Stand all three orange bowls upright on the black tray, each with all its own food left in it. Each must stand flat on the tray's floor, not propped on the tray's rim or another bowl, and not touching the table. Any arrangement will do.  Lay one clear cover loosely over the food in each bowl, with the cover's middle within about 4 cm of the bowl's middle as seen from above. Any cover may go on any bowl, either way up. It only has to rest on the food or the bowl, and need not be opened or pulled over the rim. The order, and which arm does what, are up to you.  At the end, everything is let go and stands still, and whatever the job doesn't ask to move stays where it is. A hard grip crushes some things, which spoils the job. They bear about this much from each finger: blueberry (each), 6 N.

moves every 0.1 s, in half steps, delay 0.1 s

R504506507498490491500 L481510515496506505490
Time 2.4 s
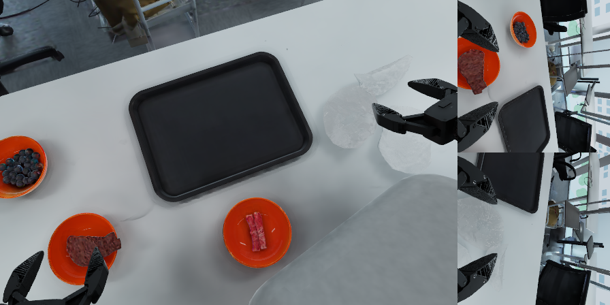C573 R585661329458561567585501552093e609648213 L431657252494557582600500508092e480621131

R509512513497480482500 L464520531493510510490
R515516521493472473495 L440532552489516518475
R518520526493466467495 L428540565486522521479e336502543
R520520531493464465492 L422542571483524522469e335488553
R519524528491464466494 L422542569483524522478
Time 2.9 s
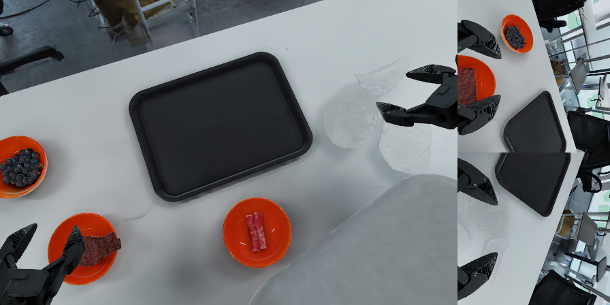C573 R589665334459574552567486573088e628640226 L416666264497565576599515492062e452622140

R519522528491464466493 L422542569483524522478
R520522526491464466500 L423544568483524522487
R520522526491462466494 L423542568483524522492
R520524526491464466500 L426542564484522520500
R520524526493464465494 L443532548489516518500
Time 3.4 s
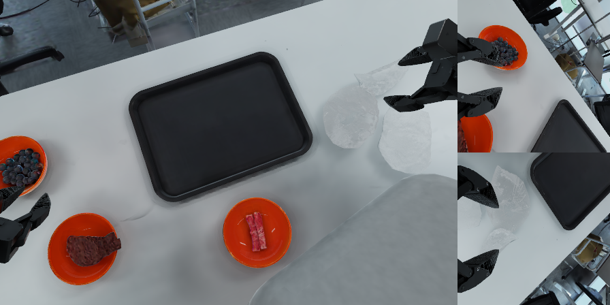C573 R593671340468588535536477590080e643626243 L398675280498574567591530470040e425616156

R520522526493464465500 L458526532490510512500
R523520527491464466495 L481514515495506505500
R523520529491464466500 L492502506
R522520531493466465500
R520520531493464465500
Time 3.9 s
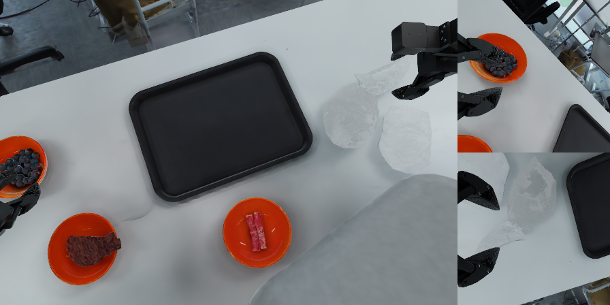C573 R598677346488597520496479598074e647612260 L391679286497577564586534463039e417611165

R520518531493464467500
R522518531493466467500
R519518530493466467500
R517518530492466469500
R512512524494474476500
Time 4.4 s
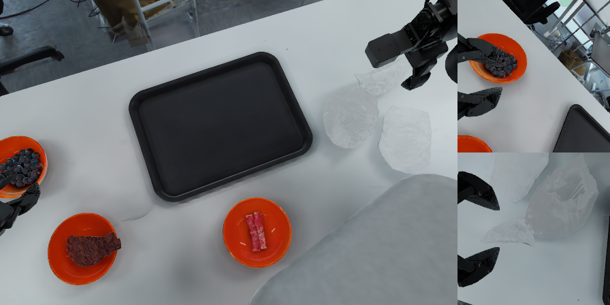C573 R605683354516598513456495590073e640610272 L391679286497577564586534463039e417611165

R509508519497482482500
R503504511498492491500e494488515
R501500504e500488508
R503496503
hold
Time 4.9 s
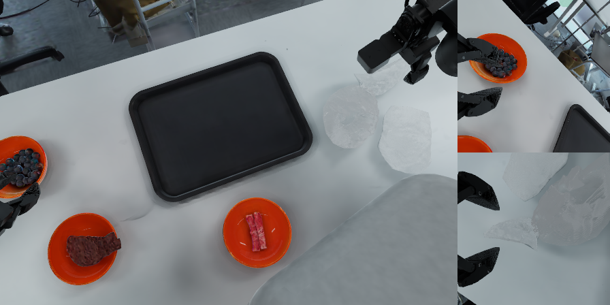C573 R606684356523597513449500586073e637610276 L391679286497577564586534463039e417611166

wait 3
R501524504 L500522508
R504548507 L502544515
R507564506 L504558516
R507568504 L503558518
R506556502498500499460 L502546515500500500460
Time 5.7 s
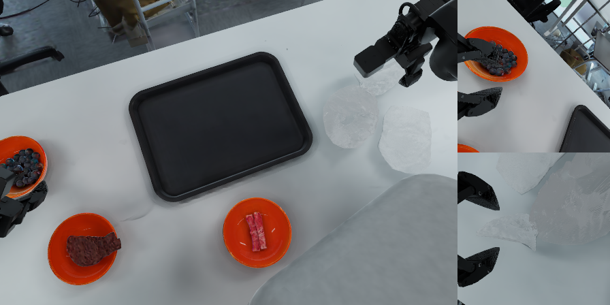C573 R607694359522597514449499586073e634613277 L391689289497577564586535462039e417614169

R504540499498500499460 L503534511500498500460
R504520499500500500460 L502516507501498498471
R501508498500500500472 L501506502501500498491
R501504498500500500484
R501502498500500500492
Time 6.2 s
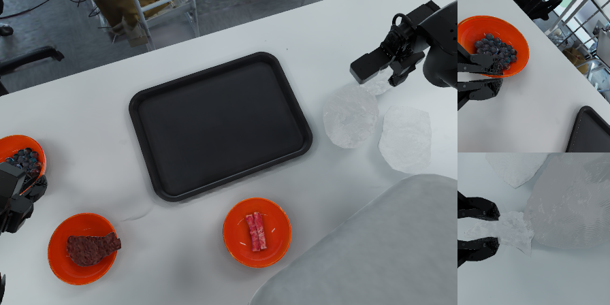C573 R607699359522597513449500586027e633615277 L391693291497577564586534463004e417616172

R501468498500500500492 L502476499
R501434498500500500492 L502452499
R498420506 L497438503
R498426506 L496442505
R497458503 L499468502
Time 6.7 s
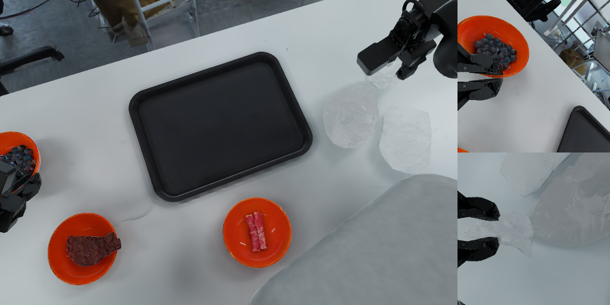C573 R608688358522597513449500586027e636611277 L391685291497577564586534463004e416614171

R499484504 L499486502
hold
hold
L499496502
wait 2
L528496512500508500497
L559496521500518500497
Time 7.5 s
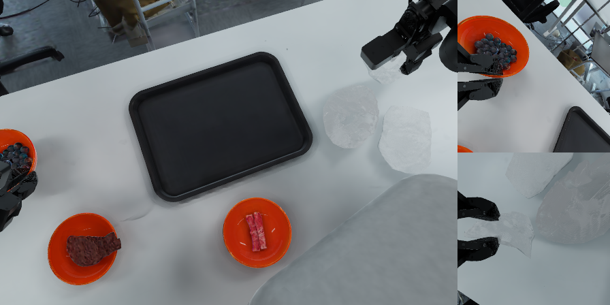C573 R608684359522597513449500586027e637610277 L393682291498577564586534461004e415612171

L591496532500526500497
L604496538499530502497
L611496540500532500497
L609496539502532501497
L609498539502532501497
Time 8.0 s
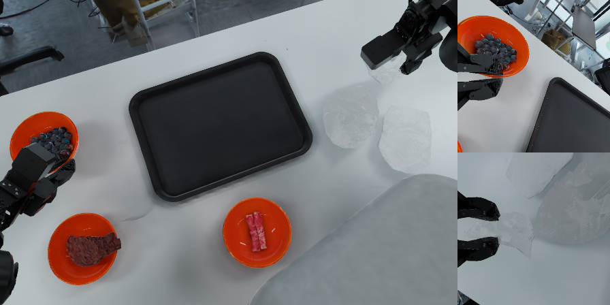C573 R607684359522597513449500586027e637610277 L418681300514577562573534441004e414614178

L613498540501532498497
L613498540501532498497
L613496542502530501497
L615498541502530501497
L615498541501532498497
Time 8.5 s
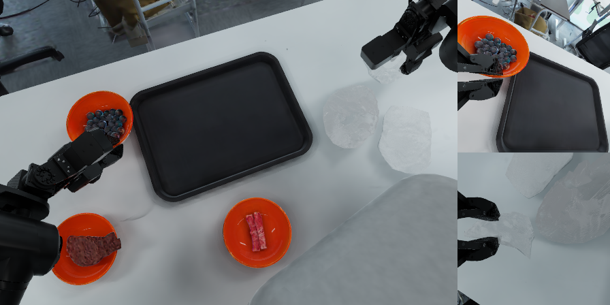C573 R607684359522597513449500586027e637610277 L443682308529578556556534424004e416619188

L613498540501532498497
L609496541502530499497
L611498540502532499497
L611500540500532500497
L611506540500530500497
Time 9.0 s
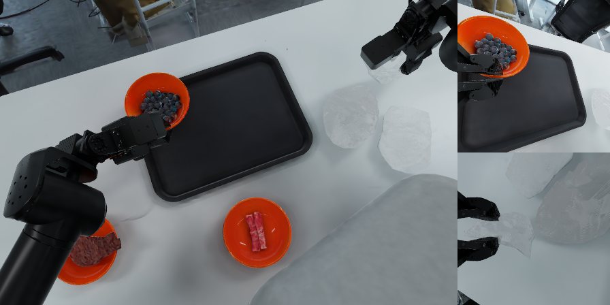C573 R607684359522597513449500586027e637610277 L471682318544577546532534412004e422627204

L613508540502532499497
L591532532500528500497
L570550526500522500497
L536550512500510500497
L513540504
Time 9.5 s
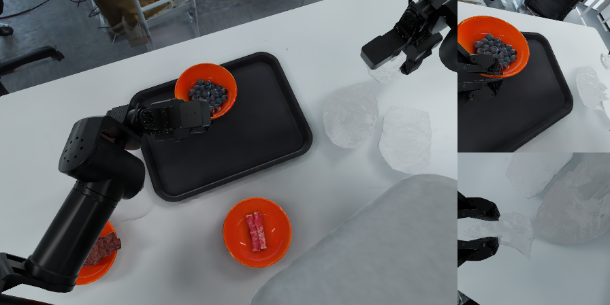C573 R607684359522597513449500586027e637610277 L493688325554577535512534407004e432631220

L502522501499500502529
L504508499498502501529
L504500499500502500522
L502502501500500500508
hold
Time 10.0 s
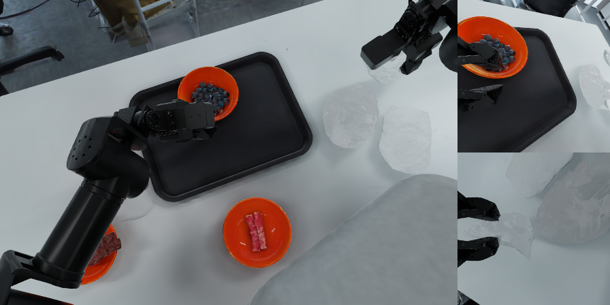C573 R607684359522597513449500586027e636609277 L494692326554577535511535407030e433632221

hold
hold
R472486496500488500490 L492476492
R442472492500476500490 L483448487
R409466491500464500490 L485430456502518501500
R391466488501458498490 L490430424502536501500
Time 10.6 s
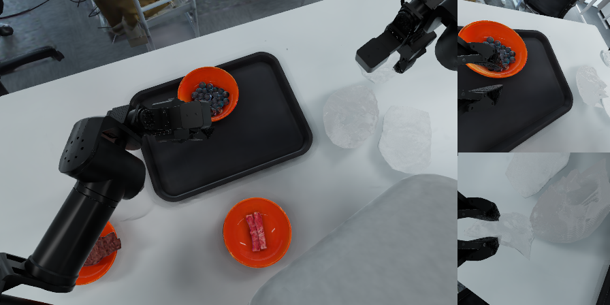C573 R599680357520597515439500580027e635610278 L493686322555577532508533406031e431630219

R379474487500456500490 L496450403502542501500
R377484486502456501490 L502468397502542501500
R379492487502458501490 L512484385500544500507
R378498484500458500490e450500536 L514490385500544500506
R379500487501458498490e445494539 L514494385500544500507
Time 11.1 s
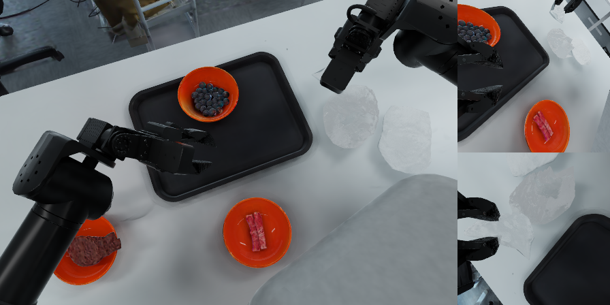C573 R568676353512597522413500550027e625612284 L494676296563577509472534410034e421624209

R379498487501456498490 L514496385500542500500
R377500486500456500490 L514502383500542500500
R379500489502458501490 L517506380498544499500
R381500487502458501490 L516514384498544499500
R381500487500458500490 L517518388500544500500
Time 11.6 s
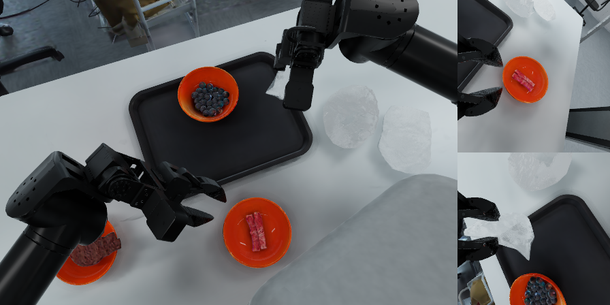C573 R535675349503597526401500511026e608612293 L498676266562577484439534429039e418622202

R380500489501458498490e410474531 L511520416500532500500
R379500489501458498490e405468527 L509516440498522499500
R383502488501458498490 L502508469499512502500
R383506488502458501490 L503502490
R402520493502466499490
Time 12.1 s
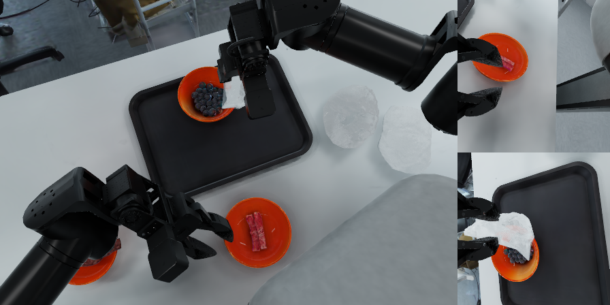C573 R503676344492597524404499471026e584607299 L500679250557577471425534444039e418622200

R423532495501476498490
R465538500501490498490
R495536505
R507522506501500498527
R502512499499500498527
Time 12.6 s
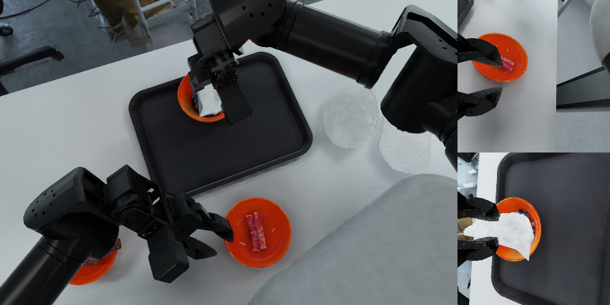C573 R489683343488597523410500457031e568603298 L500679250556577471424534444039e418623200

R502504499500500500521
R502502501500500500508
R504504501
R504504501
hold
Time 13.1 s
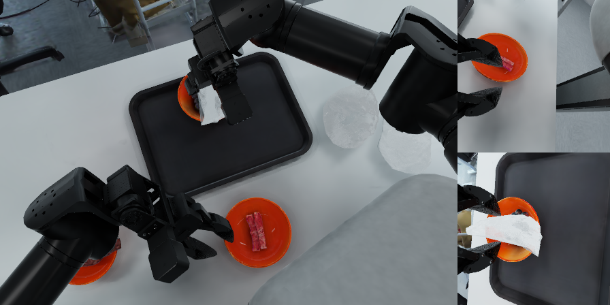C573 R489683343489597523410500457052e568603298 L501679250556577471424534444039e418623200

hold
R504470495 L508522494
R507436490 L517544490
R538422482494506500506 L523556484
R575426478488512499505 L523558486
R606462478484514498509 L518546486499498498460
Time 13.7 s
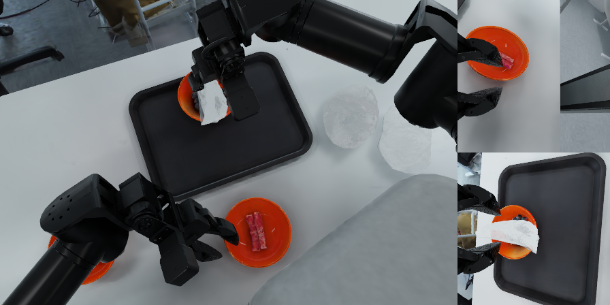C573 R496671340491598520409500459054e576602300 L504688248556578471424534445039e421626199

R616492472484512500507 L515532490499498498460
R624510473482514497510 L505516495498500499471
R624514475482514497507e607492489 L502504499498500499491
R622514474484514498510e604482486
R627514478485512494507
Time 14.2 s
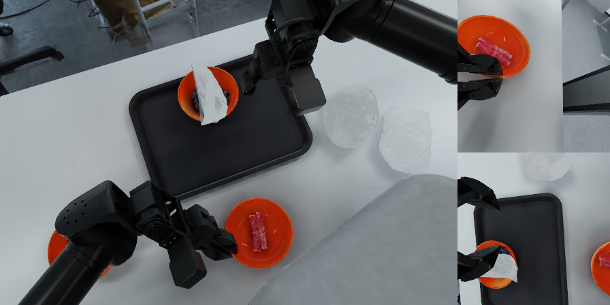C573 R530670333495600504404496473068e605603298 L506694247557577471425534444003e423628199

R624516475483512495510 L500474500
R626518473483514495507 L500448500
R625516475483514495509 L501440504
R624514475482514497507 L498448506
R624516475482516497500 L499470504
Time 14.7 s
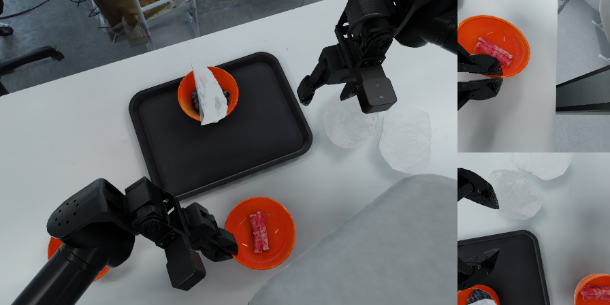C573 R562674326498599488401496484081e626599290 L506684246557577470424534444003e421627198

R625518475483516495500 L499488504
R624520475483514495500
R625522475483516495500
R625522475483516495500
R624522475482516497500
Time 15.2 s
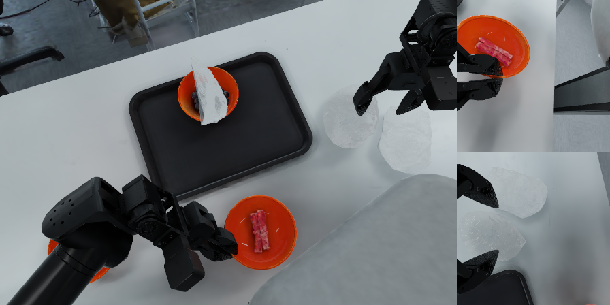C573 R591678320499597475400498496082e638596282 L506683246557577471425534444003e420626198

R595516481485512496500
R570512487488510497500
R529506494496506499500
R511504499
hold
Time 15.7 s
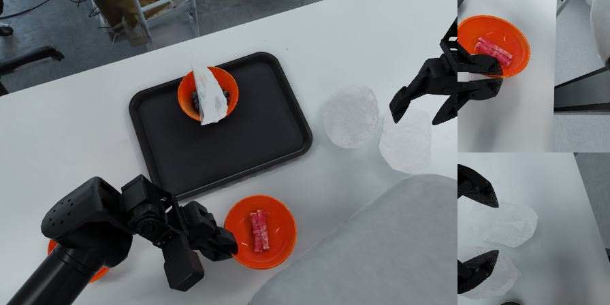C573 R609681316499594466400500505082e641595280 L506682246557577471425534444003e420626198

hold
hold
R500524494 L508498531500496500497
R501548488 L516498563500490500497
R505562481 L524496592501486498497
R505564481 L526496605500484500497
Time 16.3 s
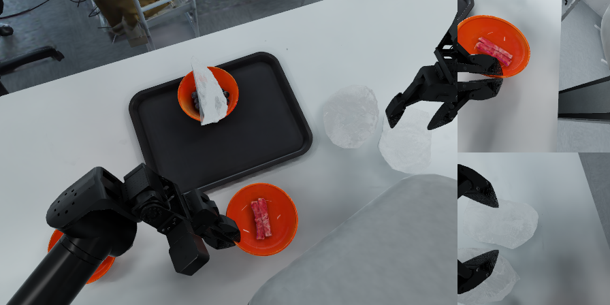C573 R609688315499594467400500504082e640597279 L508682255558577473427534440003e423628203

R504548485498500499460 L531496613502482501497
R503534490498500501460 L531498613502482501497
R501516496499500502460 L527498610500484500497
R501504498500500500469 L527500611500484500497e541500574
R500500500500500500482 L529506612500482500497e544494573
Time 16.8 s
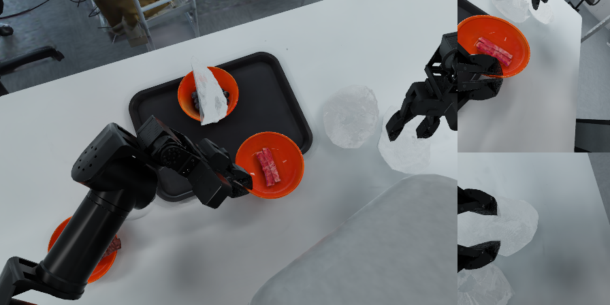C573 R609697312498594466400500504041e639601279 L515681283562577483438534429003e435633219

R500500500500500500490 L527512610500482500497
R502466501500500500491 L524530592500486500497
R502432501500500500491 L519548580499488502497
R501422504 L511552541499494502497
R499430504 L506544510
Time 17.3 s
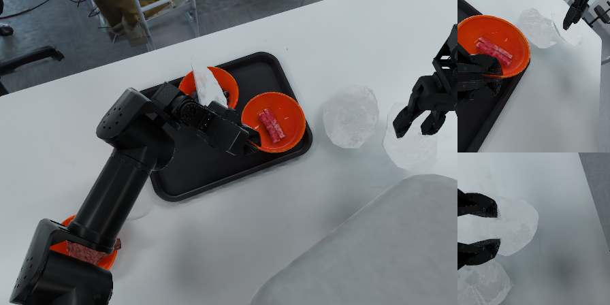C573 R610687312498594465400500504036e642597278 L521689308564577492449535422003e446632234

R499460502 L501526498498500501529
R499488502 L501510496498500499529
L503504497500500500523
L499504498500500500508
L499504498
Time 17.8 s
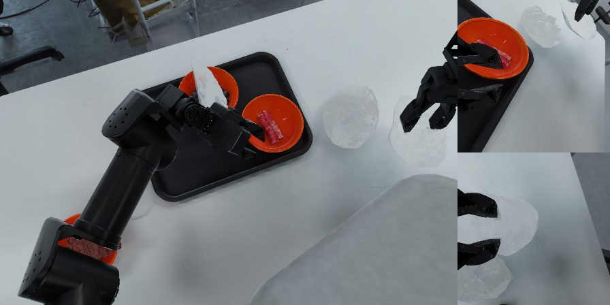C573 R610682312498594466400500504036e644594277 L521692308564577492449535421031e448632235

L499506498
L499504496
L501502496
L501502498
hold
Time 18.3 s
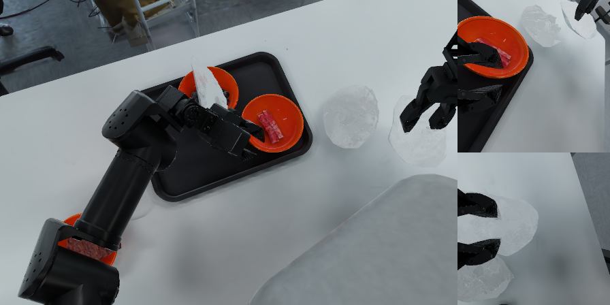C573 R610682312498594466400500504036e644594277 L521692308564577492449535421031e447632235

hold
R470486504500508500490 L487470501
R442472507500516500490 L475440501
R408464509500520500490 L438428493493484496500
R389464512500526500490 L408432478484468491500
R373472514501526502490 L386462462479462492500
R373482514501526502490 L384478453482464491500
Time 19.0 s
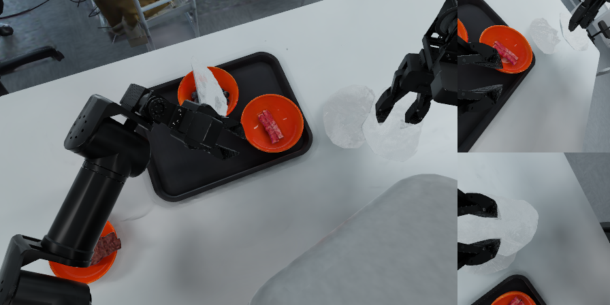C573 R586675315492594467404501527036e642594279 L504678303568573496466527410031e435630223

R370490513501526502490 L382490448480464490505
R370492513501526502490 L381494450479464492505
R370494513501526502490 L381494450479464492505
R373496514502526501490 L381494450480464490500
R371500514501526502490 L379496449479464492500e468470416
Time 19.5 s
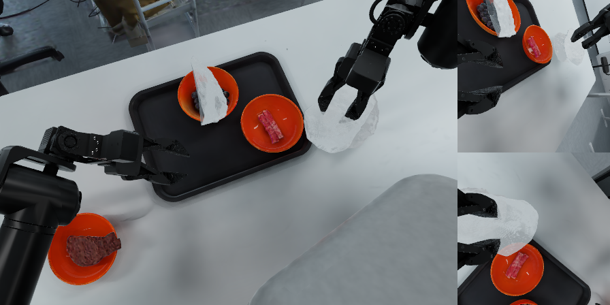C573 R557673319484594470414501551036e633598286 L477676291574567505495513401036e421626202

R371504516501526502490 L381496450479464492500e475468420
R390516513502522501490 L383494450480462490500
R406528509502518501490 L377498451479462492500
R451536505500510500490 L378502447479464494500
R484536500e482526497 L379506449479464494500
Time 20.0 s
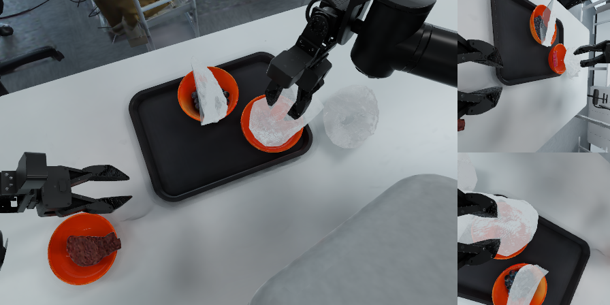C573 R529677322477594475426500567036e617605293 L447674279576562518528494404036e414616184

R503526503500500500527e496520493 L379512449477462492500e492470460
R499510498500500500527 L379514449477462492500e499482468
R499502502500500500521 L382516448480462490500
R498500499500500500509 L383516452480464490500
L409516462483472493500
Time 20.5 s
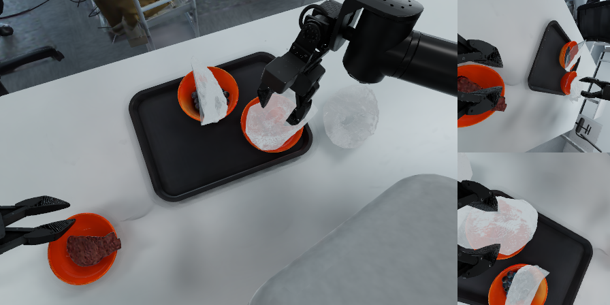C573 R529681322477594475426500567061e615608293 L417677266574560531555473421036e412609176

L434510475489478495500
L468502489495490496500
L488500497
hold
hold
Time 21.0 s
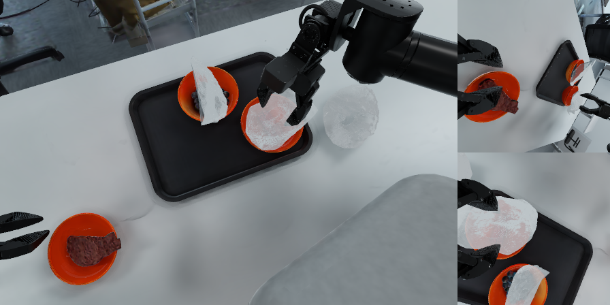C573 R528681322477594475426500567062e616607293 L406679261571560535563466431036e411608176

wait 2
R507468506 L511520505
R511436512 L520540510
R546426528501496502510 L528554512
R581436531501492502510 L527554514
R613478534501494498518 L521542512500498500463
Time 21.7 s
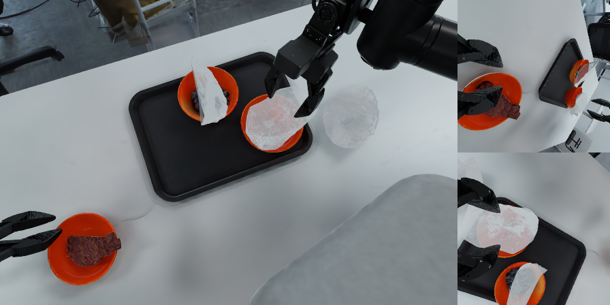C573 R535670324478594474424500565067e620603292 L410688262571561535563466431036e413613178

R619510529500492500513 L514530508500498500463
R625532523498492499517 L505514504500500500473
R625538521499492498512 L501504502500500500493
R621540520501494498507
R619542519500494500500
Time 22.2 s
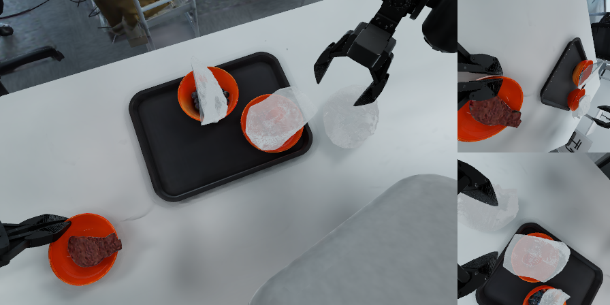C573 R565674331480594472418499557089e632599286 L412692264571560536564466431004e415616179

R596536515499496498500 L500476500
R570528511499498498500 L500450500
R532514505 L498440501
R514506502 L498446501
L501470498
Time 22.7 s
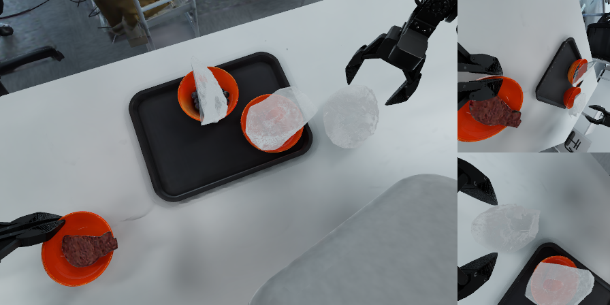C573 R582680333482594471416500554091e635599284 L412684264571561536564466431004e413611176

L500488500
hold
hold
hold
R497524495 L521496521501496498496
R493548490 L541496541500492500496
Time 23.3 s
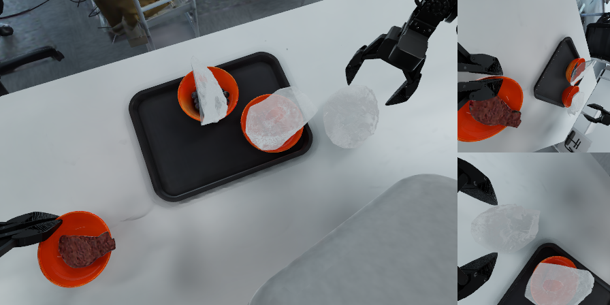C573 R582681333481594472416500554091e635599284 L413682265571561536564466432004e412609175

R490564483 L564492560502490501496
R488568482 L576492569502488499496
R492552485498500499460 L582492571501488498496
R495536488498500499460 L581492575501488498496
R499516498500500500460 L582490577502488499496
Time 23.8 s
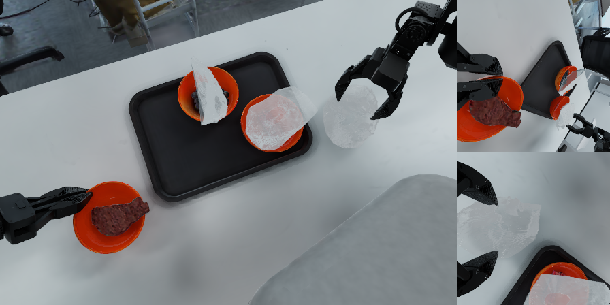C573 R580694330481594471416500554076e632604284 L429682281565562544573466441004e414613177

R501506498500500500471 L582492577502488499496
R500502500500500500485 L583492575502488499496
R500502500500500500490 L582492577502488499496e538562544
R500468500500500500490 L585498576503488497496e544566550
R500432500500500500490 L584502580505486497496
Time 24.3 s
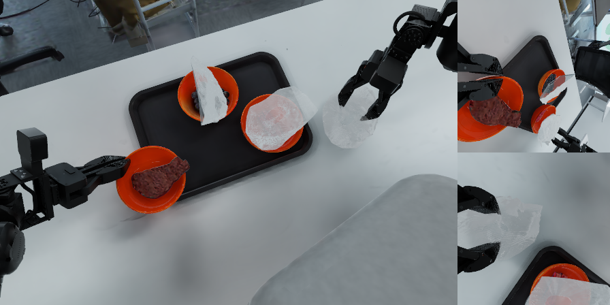C573 R580695329482594471416500554050e632604284 L448682300558562553580466451004e420625185

R496418505 L569524563502490499496
R496424507 L557538549502494499496
R497456503 L528544527
R496484505 L512534508
L499518502501500498528
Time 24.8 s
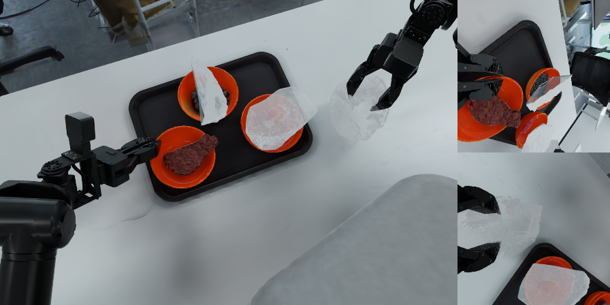C573 R580681330481594471416500554050e637599282 L461690312555561558584466457004e430635194

L502504501501500498528
L502500501500500500522
L500500500500500500508
hold
hold
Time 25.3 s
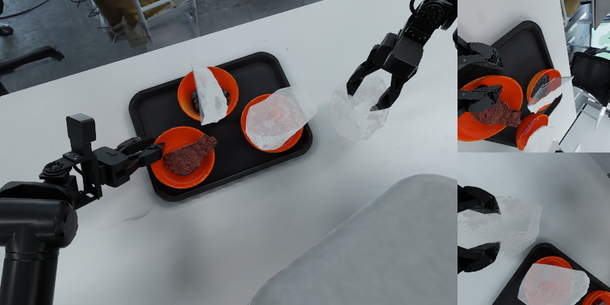C573 R580681330481594471416500554050e637598282 L460691312555560558583466456031e429635193

hold
R479476494500502500490 L492476492
R458454488500504500490 L482450482
R430434484502506501490 L455424475
R414428480502508501490 L440414471
R396438473501506502490 L421418471501498502506
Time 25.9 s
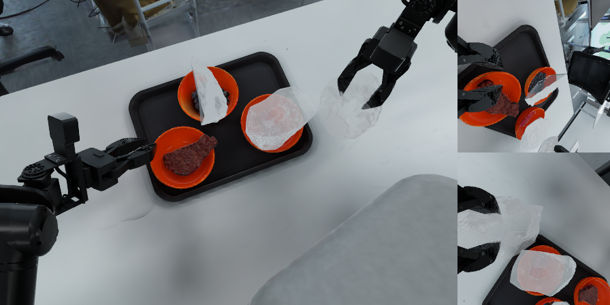C573 R567669327480594472419501559049e636597284 L454678307556560557583465456031e425630190

R388454470502508501490 L412426473501498502506
R381472464501506502490 L400448472499498504505
R383484467501506502490 L398464471
R383494467502508501490 L417492477
R381498466502506501490 L440514483
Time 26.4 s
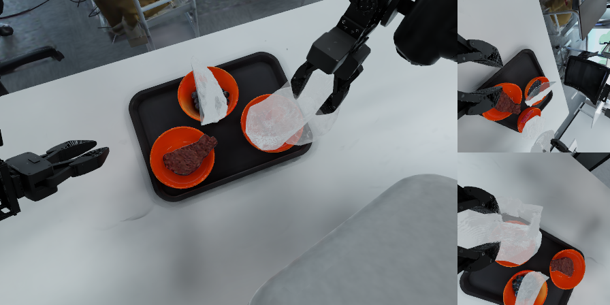C573 R540663320478594474425501566049e626599290 L434666300555560558583466456037e417620185

R379498466500506500490 L472516490
R380500468500508500490 L491508495
R380500468501508502490 L500500500
R382500469502508501490
R382500469502508501490
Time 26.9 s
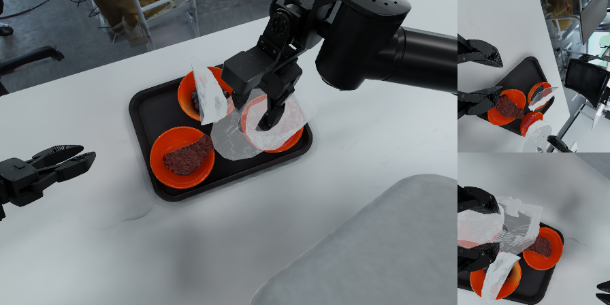C573 R509663311475594476431501572049e604604298 L429668299555561558584466457037e415618184

R382502469502508501490
R385516472500510500490
R385526472500510500490
R421550480500508500490
R452568486500506500490
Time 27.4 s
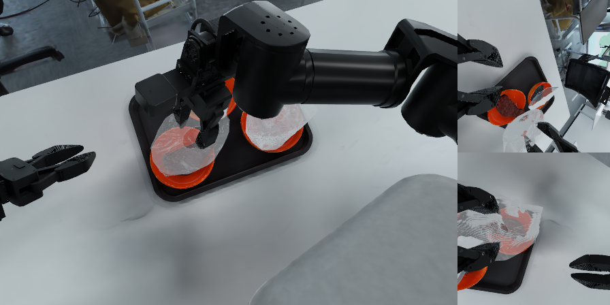C573 R477667302472594479437499578049e577608298 L429668299555561558584466457037e415618184

R485564496
R497546495
R501524502501500498525
R504510501501500498525
R500502500500500500519
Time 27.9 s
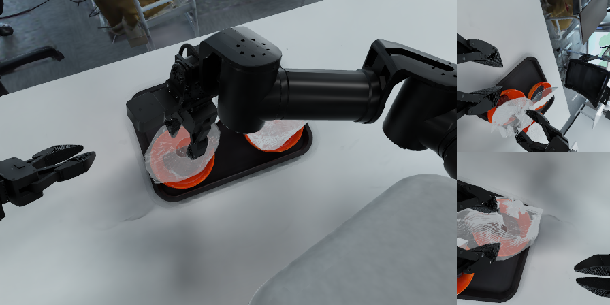C573 R476676302473594479439500579059e572612295 L429668299554561558584466457037e415618184

R499502502500500500508
hold
hold
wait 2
R505476504
R510450507
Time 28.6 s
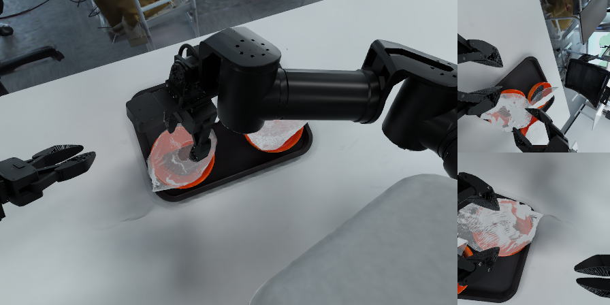C573 R476676302474594478439501579072e573611296 L429668299554561558584466457037e415618184

R517416515
R523400513
R534398505501500502506
R543406494501500502506
R543446489502500501505
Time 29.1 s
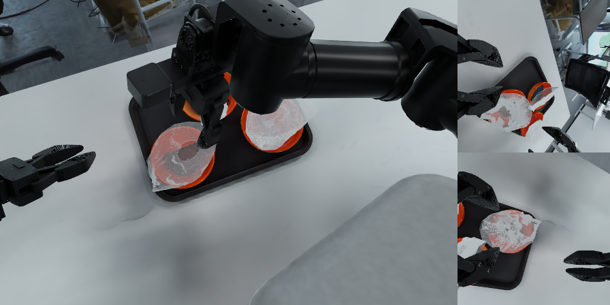C573 R483655303473594478439501579075e577604300 L429668299554561558584466457037e415618184

R537478488
R523496492
R507500496
hold
hold
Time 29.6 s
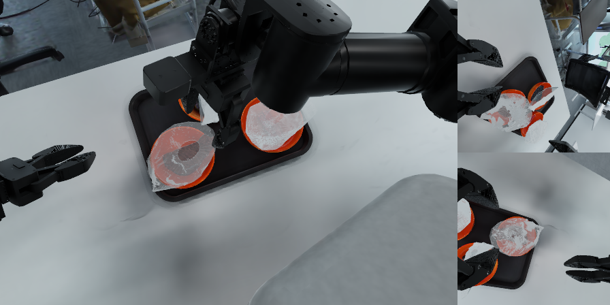C573 R489650301473594479439500579078e583601301 L429668299554561558584466457037e415618184

hold
hold
hold
hold
hold
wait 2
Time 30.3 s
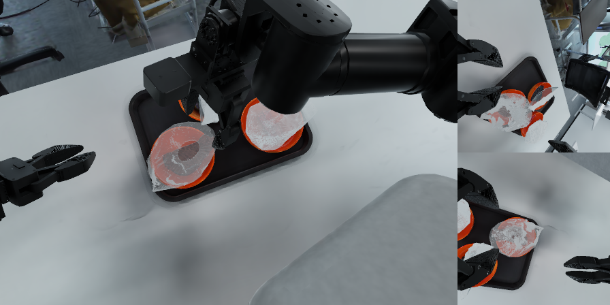C573 R489650301473594479439500579078e583601301 L429668299554561558584466457037e415618184

hold
hold
hold
hold
hold
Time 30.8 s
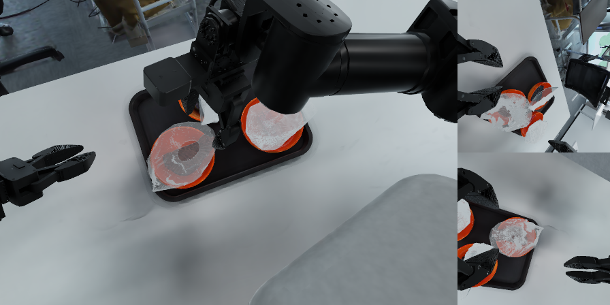C573 R489650301473594479439500579078e583601301 L429668299554561558584466457037e415618184

done
